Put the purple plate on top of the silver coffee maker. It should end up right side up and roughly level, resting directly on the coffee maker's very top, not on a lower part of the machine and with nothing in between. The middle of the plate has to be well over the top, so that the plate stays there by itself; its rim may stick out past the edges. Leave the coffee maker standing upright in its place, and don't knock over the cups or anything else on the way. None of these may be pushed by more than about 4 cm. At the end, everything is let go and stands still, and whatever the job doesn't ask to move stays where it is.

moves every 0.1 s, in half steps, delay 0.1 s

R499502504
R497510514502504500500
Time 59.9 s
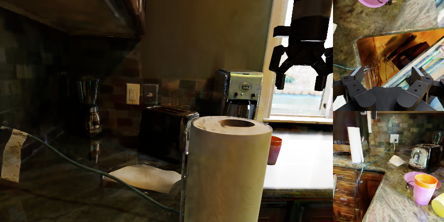C512 R582511373502600497600498495085

R493522527503510503500
R490534541507516504500
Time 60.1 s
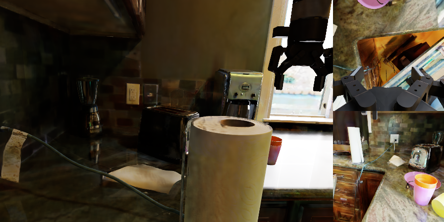C512 R581512375501600498600499492085

R489546553507520504500
R487558563509524504500
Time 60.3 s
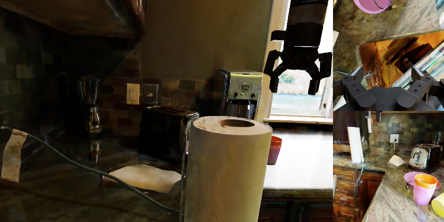C512 R580515380499600501599501487085

R487568571511528507500
R486576575512530509500
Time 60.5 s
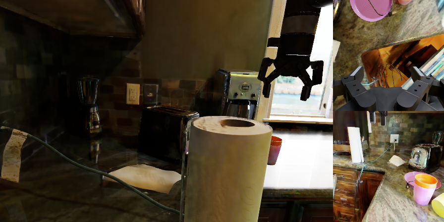C512 R579520386498600505598503479085

R490582576512534511500
R490588574512536511500
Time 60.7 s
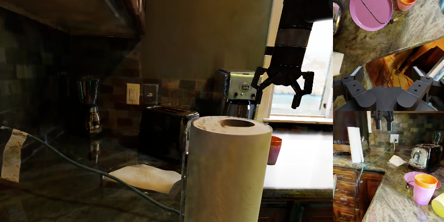C512 R577527394495599510595508469085

R493592572513538513500
R494594568513538513500
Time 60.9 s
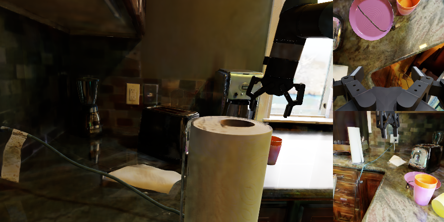C512 R577533399493599514591512461085

R498594561515540516500
R499592553515540516500
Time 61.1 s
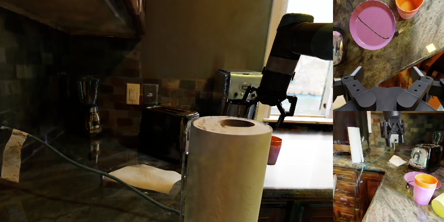C512 R576543407490597521584519449085

R504588544514540518500
R506584536512538519500
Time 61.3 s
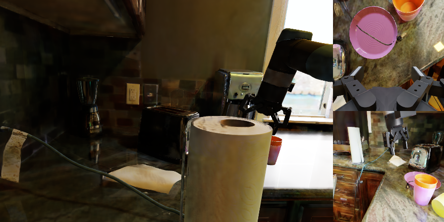C512 R576549410488596526578525442085

R508578527512538519500
R508572518512536519500
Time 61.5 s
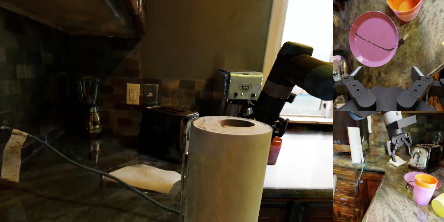C512 R576557415485593533566534433085

R508566510510534519500
R509558504510532519500
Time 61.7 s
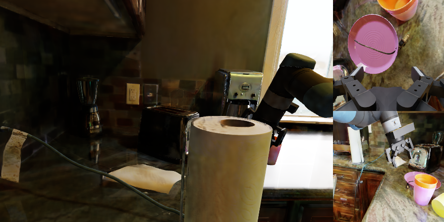C512 R577561416484591537559539429085

R510550500508530516500
R510542494508526516500
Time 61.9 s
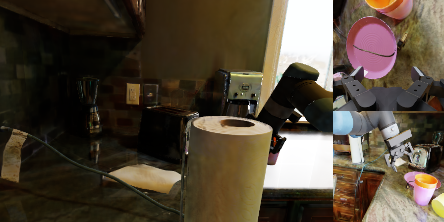C512 R578567417483588544547546425085

R508536492506522516500
R507530489505518514500
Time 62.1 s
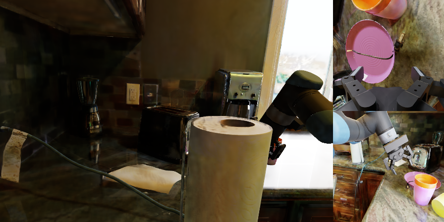C512 R578570416481586547539551423085

R506524491503516511500
R506518491502512507500
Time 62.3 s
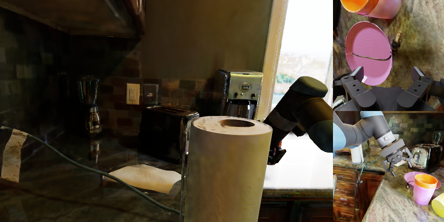C512 R579572416481585550533553422085

R504512493501508504500
R502508492
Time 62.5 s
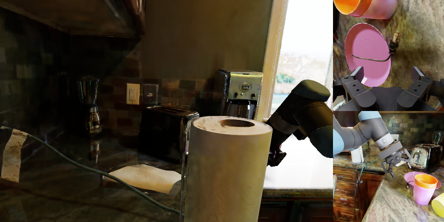C512 R579572416481584551530555422085

R501506494
R501506494
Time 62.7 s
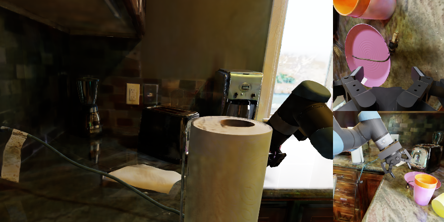C512 R579573416481584551529555422085

R501504496
R501504496
R501504496
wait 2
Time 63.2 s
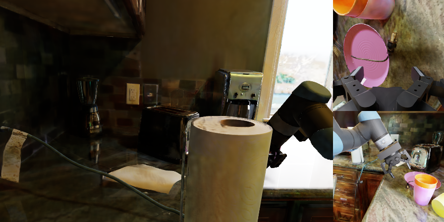C512 R579573415481584551529554421085

hold
hold
R499506504500500500460
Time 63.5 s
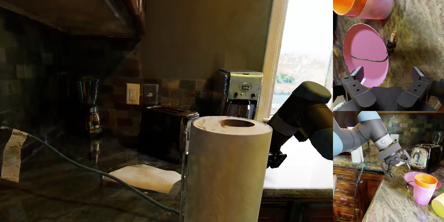C512 R579573415481584551529554421085

R501510506500500500460
R497518512500500500460
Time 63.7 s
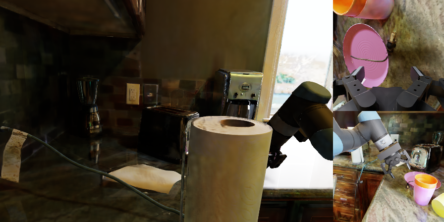C512 R579574415481584551529554421067

R496520516500500500463
R494524517500500500478
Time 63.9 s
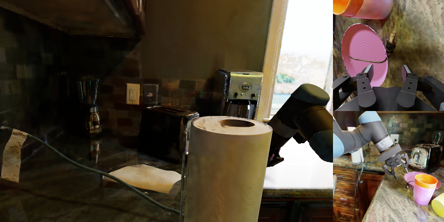C512 R579576416481584550529554421041

R496524517502500500489
R494520517
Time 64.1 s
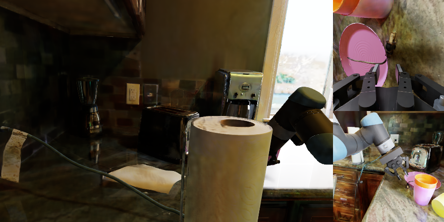C512 R579578418481584550529554421030

R494518515
R495512513500500500495
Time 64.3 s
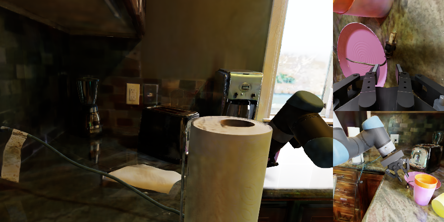C512 R578580419481584551529554421030

R497512512500500500495
R498506510500500500485
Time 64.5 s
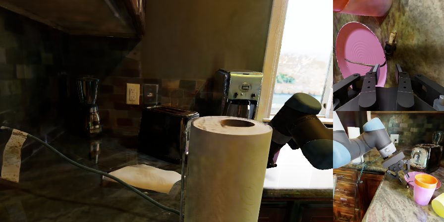C512 R578582420481584550529554421025

R496504507500500500489
R497500505502500500476
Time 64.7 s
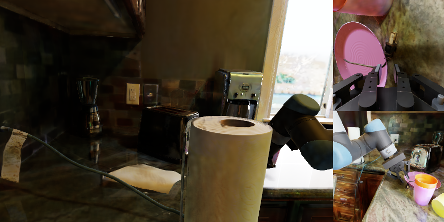C512 R578582420481584550529554421014

R497502503502500500486
R500500502500498500488
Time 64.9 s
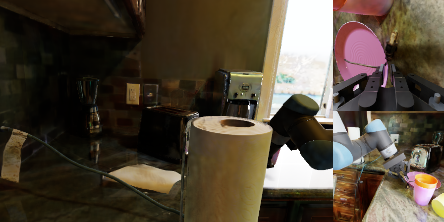C512 R578582420481584551529555421004

R500498502
R500492500
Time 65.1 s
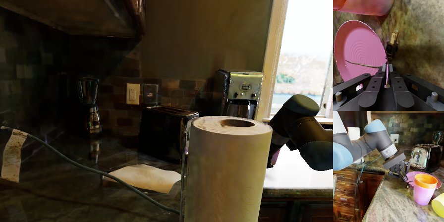C512 R578582420480584550530554421004

R500484502
R499460504
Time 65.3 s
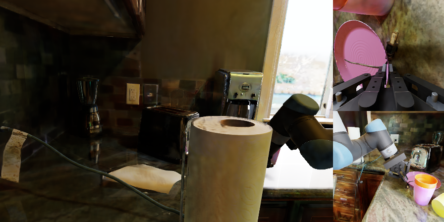C512 R578582420480584550530554421004

R499442506
R498410510504500501496
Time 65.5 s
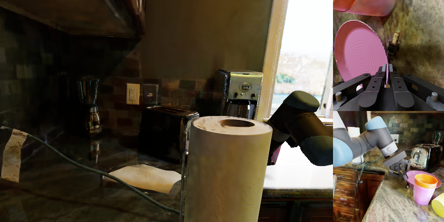C512 R578577420480585550530553421004

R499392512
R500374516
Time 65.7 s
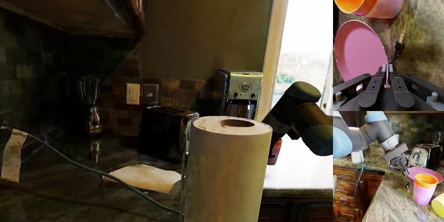C512 R578569421480584550529554421001

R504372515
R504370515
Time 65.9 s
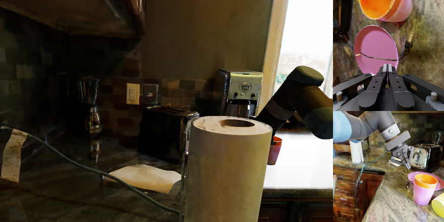C512 R578558423480584550529554421001

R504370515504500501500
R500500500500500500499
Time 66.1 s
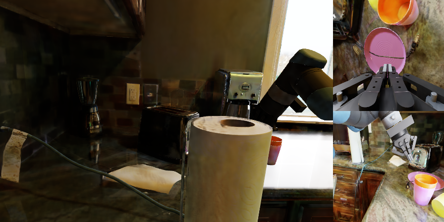C512 R578547424480584551529554421001

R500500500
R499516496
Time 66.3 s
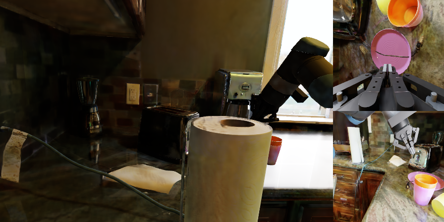C512 R578552423480585549529553421001

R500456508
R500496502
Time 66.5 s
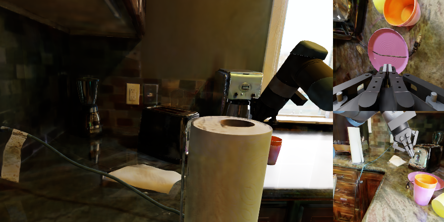C512 R578547423480584550529554421001

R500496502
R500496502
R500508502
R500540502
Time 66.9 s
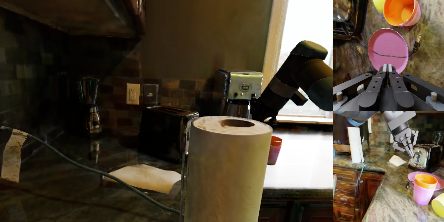C512 R578547424480584550529554421001

R499582498
R498612489
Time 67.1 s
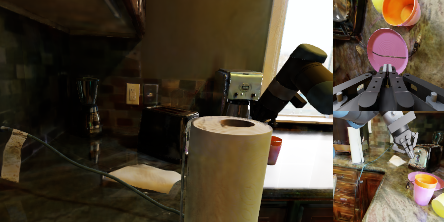C512 R578553424480584551529554421001

R499616479500502500499
R500600473
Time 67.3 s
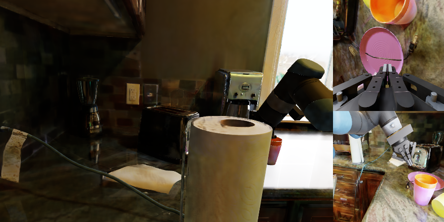C512 R578564422480584551529554421001

R501568478
R501532486
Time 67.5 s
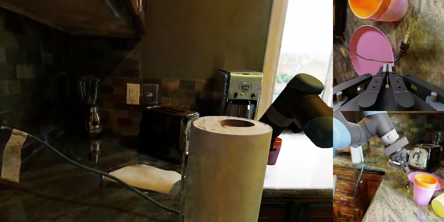C512 R578571420481584551529555421001

R499510496
hold
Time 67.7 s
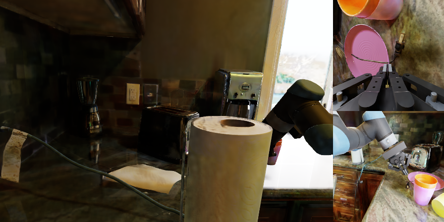C512 R578572420481584551529554421001

hold
hold
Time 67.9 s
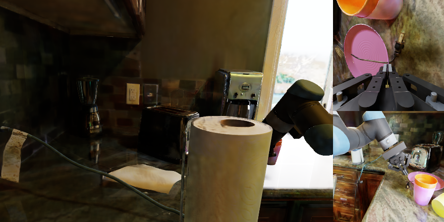C512 R578572420481584551529554421001

hold
R499508504500500498529
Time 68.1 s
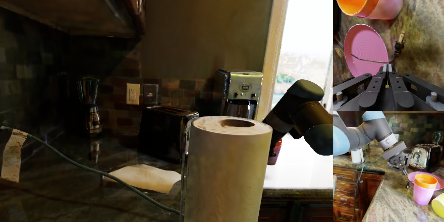C512 R578572420481584551529554421001

R496516507500500498529
R496514507500500500527
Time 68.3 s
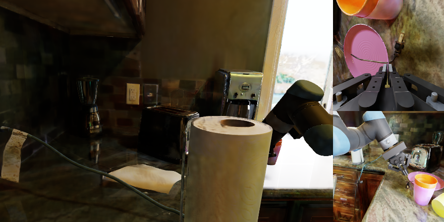C512 R578574420481584551529554421015

R496512509500500500515
R498512510
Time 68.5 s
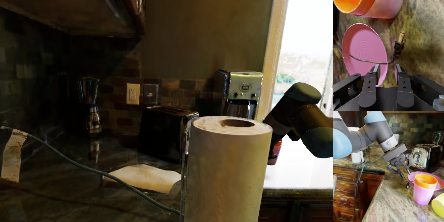C512 R578574421481584551529554421030

R497516512
R498510508
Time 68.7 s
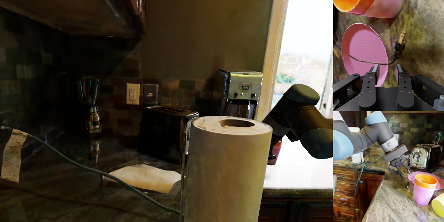C512 R578576421481584551529554421030

R498508508
R498508508
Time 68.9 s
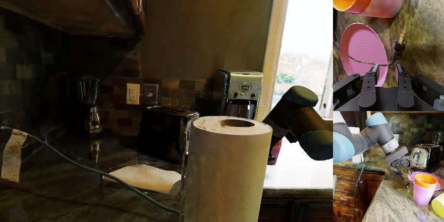C512 R577577422481584551529554421030

R496510509
R496510509
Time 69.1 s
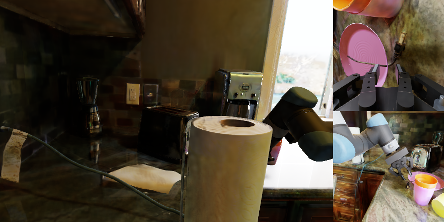C512 R577578422481584551529554421030

R496508507
R498508508
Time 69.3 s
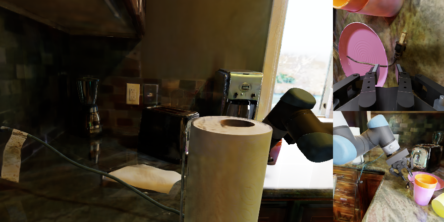C512 R577579423481584551529554421030

R498506508
R498506508
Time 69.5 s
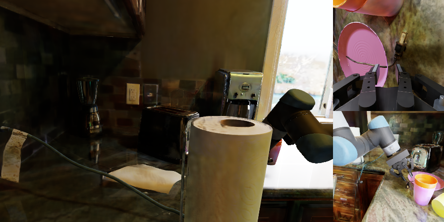C512 R577579423481584551529554421030

R499504506
R499504506
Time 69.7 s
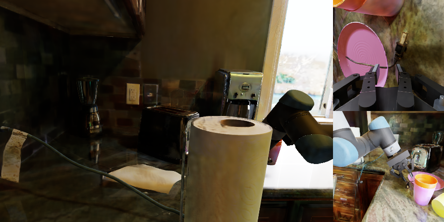C512 R577580424481584551529554421030

R499504504
R499504504
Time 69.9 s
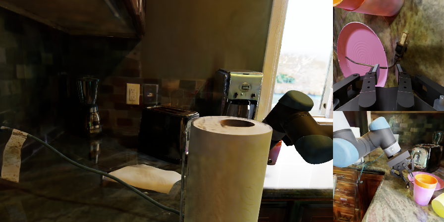C512 R577580424481584551529554421030

R499504504500500500495
R497504503500500500495
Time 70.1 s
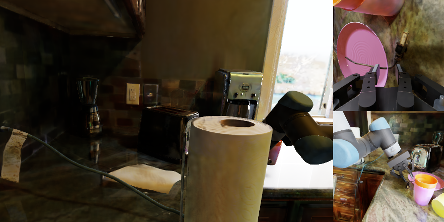C512 R577581424481584551529554421030

R497504505500500500495
R497504505
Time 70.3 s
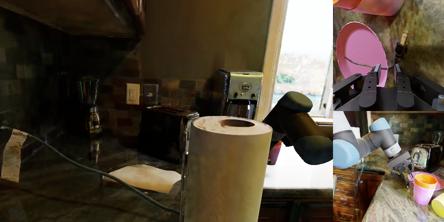C512 R576581424481584551529554421025

R499504506
R499504504500500500489
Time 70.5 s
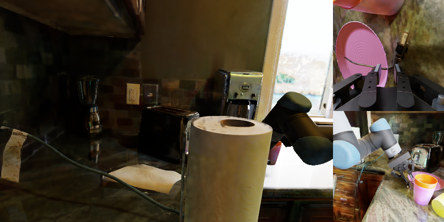C512 R576582425481584551529554421025

R499504504500500500489
R499502504500500500491
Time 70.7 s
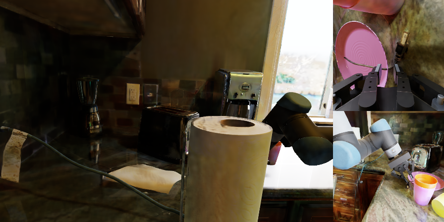C512 R576582425481584551529554421019

R499502504500500500486
R499502504502500500486
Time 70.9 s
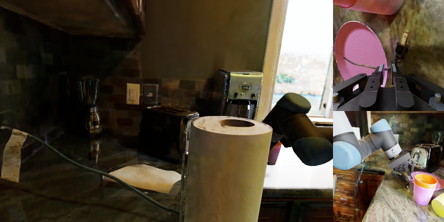C512 R576582425481584550529554421014

R499502504500500500486
hold
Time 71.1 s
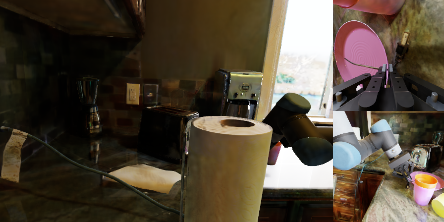C512 R576582426481584551529554421004

hold
hold
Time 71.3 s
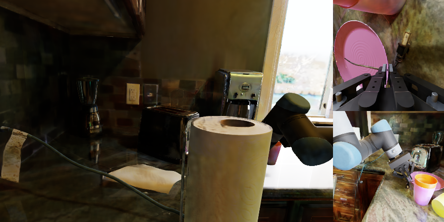C512 R576582426481584551529554421004

hold
R500500500500500500514
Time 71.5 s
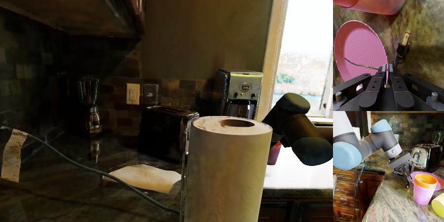C512 R576582426481584551529554421004

R500500498500500500506
R500500498500500500506
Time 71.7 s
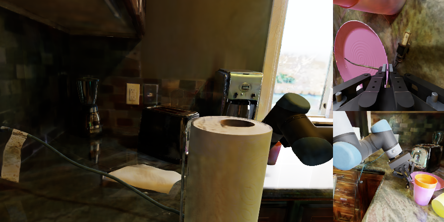C512 R576582426481584551529554421010

R500500500500500500495
hold
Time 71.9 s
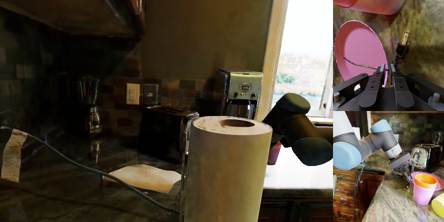C512 R576582425481584551529554421010

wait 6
R500502500
R500504502
R500504502
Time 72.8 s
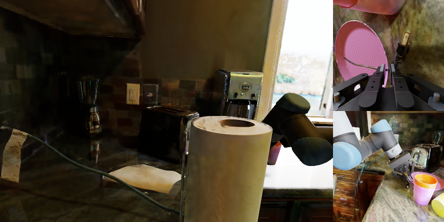C512 R576582426481584551529554421010

R500504502
hold
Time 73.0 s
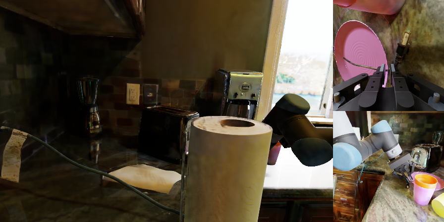C512 R576583426481584551529554421010

hold
hold
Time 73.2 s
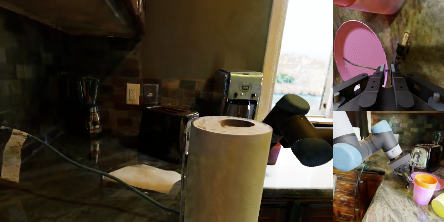C512 R576583426481584551529554421010

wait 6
R500500500500500500490
R500500500500500500490
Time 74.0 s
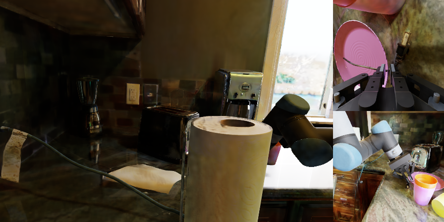C512 R576583426481584551529554421009

R500500500500500500491
hold
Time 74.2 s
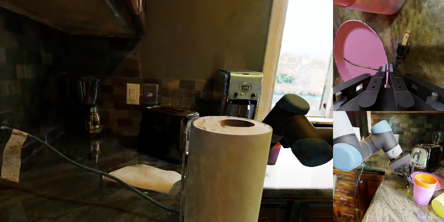C512 R576583426481584551529554421004

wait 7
R500498500
R500492500
R500484500
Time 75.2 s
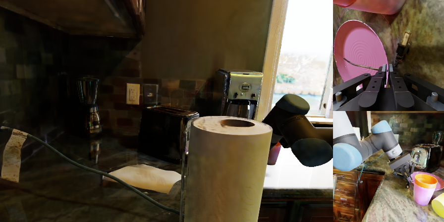C512 R576583426481584550529554421004

R500462502
R500442502
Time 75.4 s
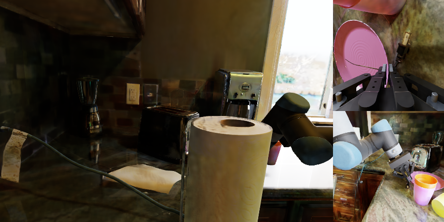C512 R576581426481584550529554421004

R501410504
R501392504504500501496
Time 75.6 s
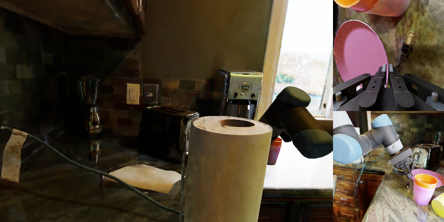C512 R576574426481585550529553421004

R502376507
R502374507
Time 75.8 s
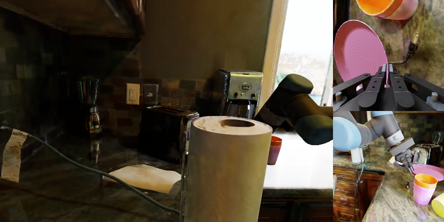C512 R576566426481584551529554421004

R502370509
R502370507
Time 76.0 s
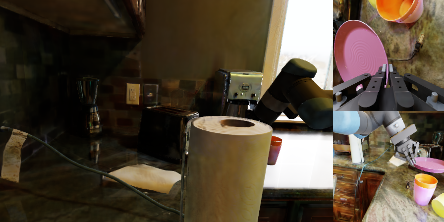C512 R576553427481584551529554421004

R502370507503500503496
R505370505
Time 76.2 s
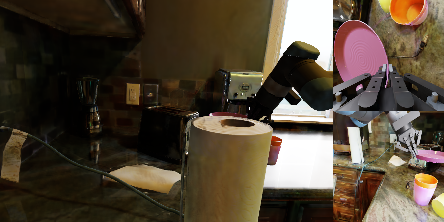C512 R576541428481584551529555421004

R502370507
R502370507
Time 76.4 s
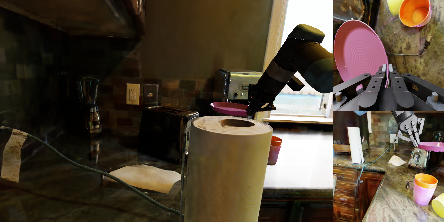C512 R577530428480583552528556422004

R502372507504500501496
R505372505
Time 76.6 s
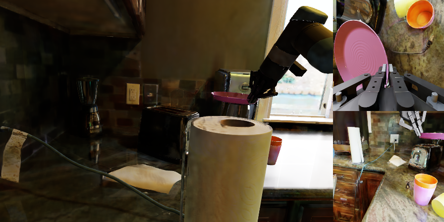C512 R577521429480583552528556422004

R505372505
R503370505
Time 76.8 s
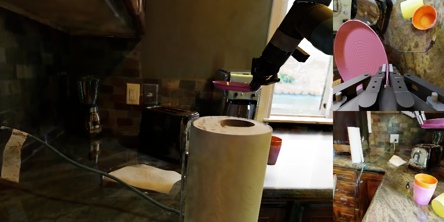C512 R577507430480582553528557422004

R503370505
R503370505504500501496
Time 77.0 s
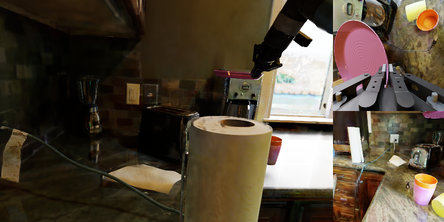C512 R577496430480582553528557422004

R503416503
R502462499
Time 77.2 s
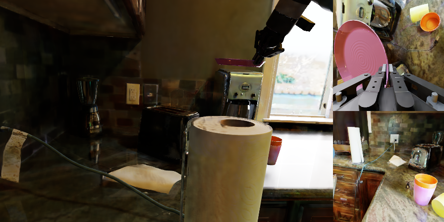C512 R577486431480582554528558423004

R501498496
R500496498
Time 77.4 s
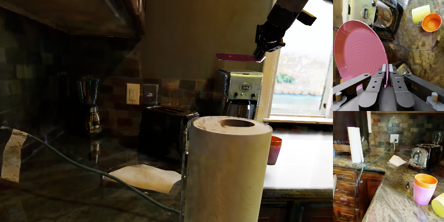C512 R577486430480582554528558423004

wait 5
R504498515
R514492563500506500496
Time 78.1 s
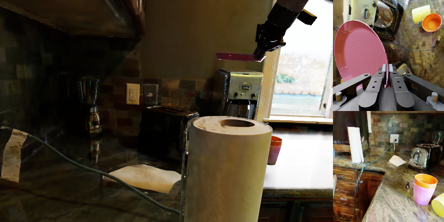C512 R577486431479581554528558423004

R527490626500512500496
R542494683500518498496
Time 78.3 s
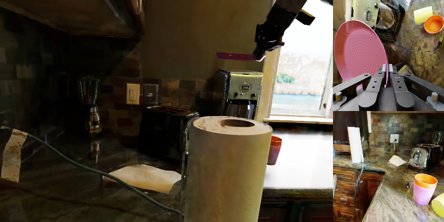C512 R579484440481581555526558423004

R557506715500520498496
R567522724500520498496
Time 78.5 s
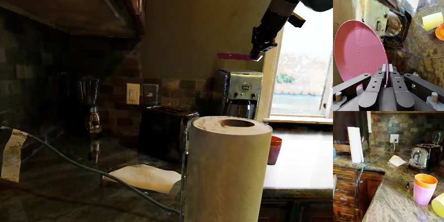C512 R584484459485581556521558421004

R571536709500520500496
R562540669500516500496
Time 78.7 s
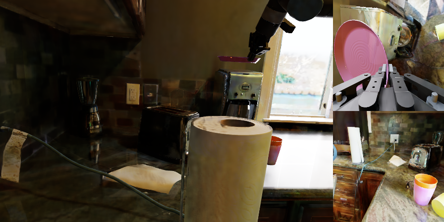C512 R590487478489581557517558420004

R543532613500512500496
R520518552
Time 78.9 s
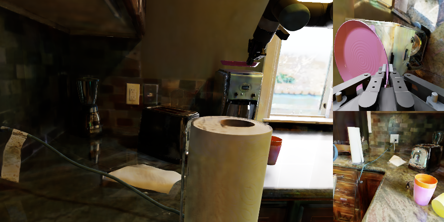C512 R595490490491581557513558420004

R506506516
R501502502
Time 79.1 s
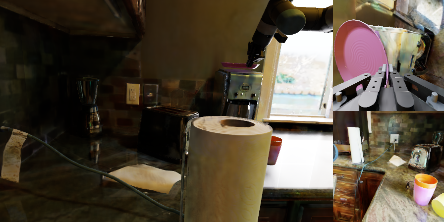C512 R596491492492581557513558420004

hold
R501504502
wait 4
R500508502
R500516502
R500520500
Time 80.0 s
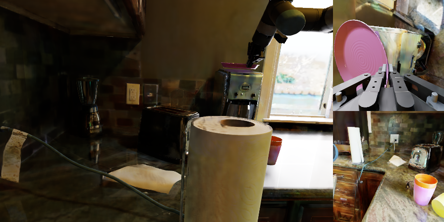C512 R596492492492581558512558420004

R500518500
R500514500
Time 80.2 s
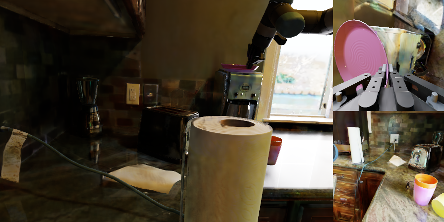C512 R596494492492581558512558420004

R500510500
R500506498500500500514
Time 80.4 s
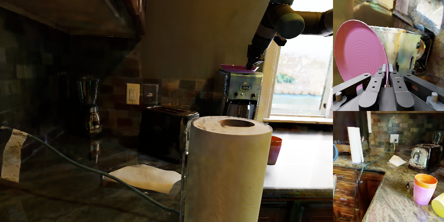C512 R596494493492581558512558420004

R500504498500500500514
R500494490500500500516
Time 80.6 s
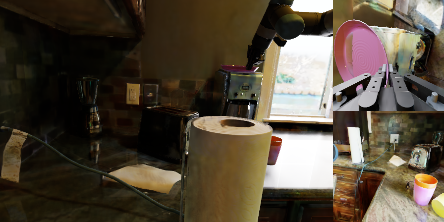C512 R596495493492581558512558420016

R502484484
R503462470500500500540
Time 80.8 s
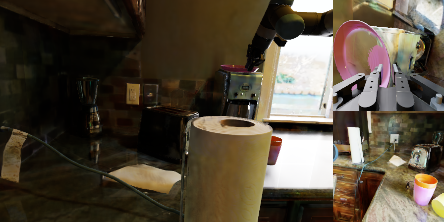C512 R596494492492581558512558420020

R506446460500500500540
R506428448500498500540
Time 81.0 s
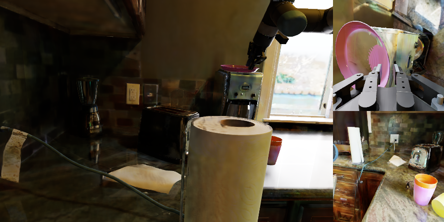C512 R596490489492581558512558420034

R507420444500498500540
R506424448500500500539
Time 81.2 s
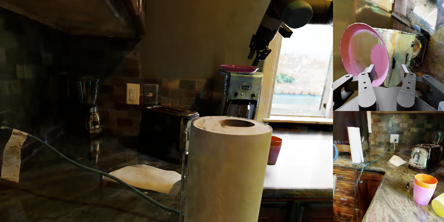C512 R597483484491582557513558419059

R505430452502500500526
R503458472502500500514
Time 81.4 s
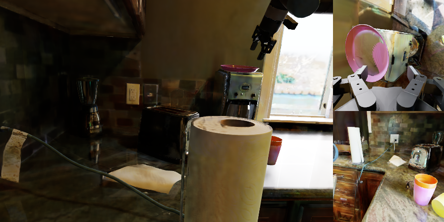C512 R598478480492582557512558419084

R501476486
R499494498
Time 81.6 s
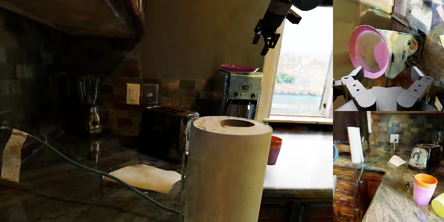C512 R598475478491581558512558420085

R499494496
R499496496
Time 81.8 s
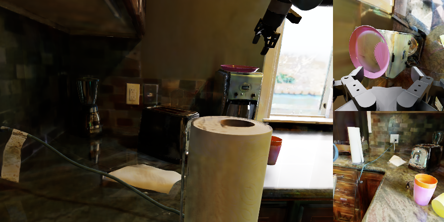C512 R598475478491581558512558420085

R499496498
hold
hold
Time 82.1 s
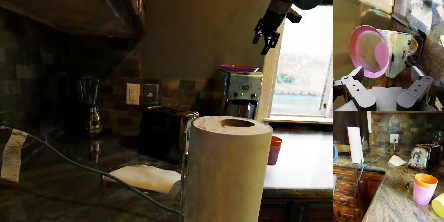C512 R598475478491581558512558420085

hold
hold
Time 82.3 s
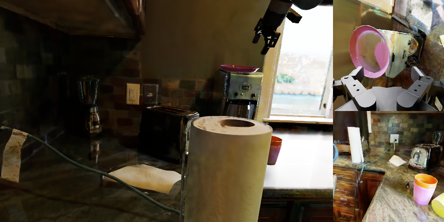C512 R598475478491581558512558420085

hold
hold
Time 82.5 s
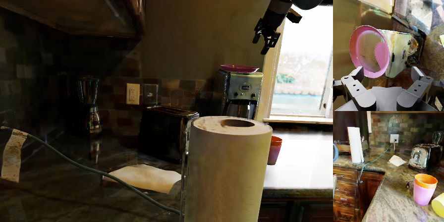C512 R598475478491581558512558420085

hold
hold
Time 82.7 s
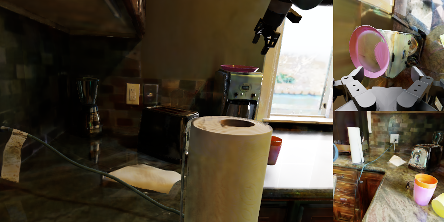C512 R598475478491581558512558420085

hold
hold
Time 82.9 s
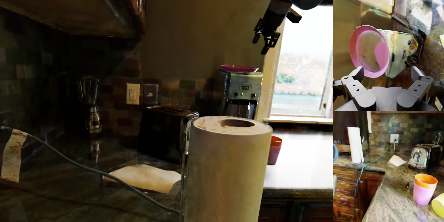C512 R598475478491581558512558420085

hold
hold
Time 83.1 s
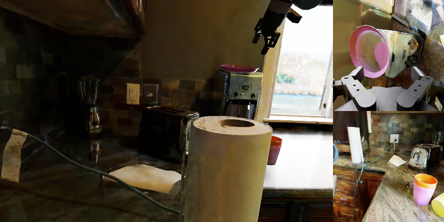C512 R598475478491581558513558420085

done
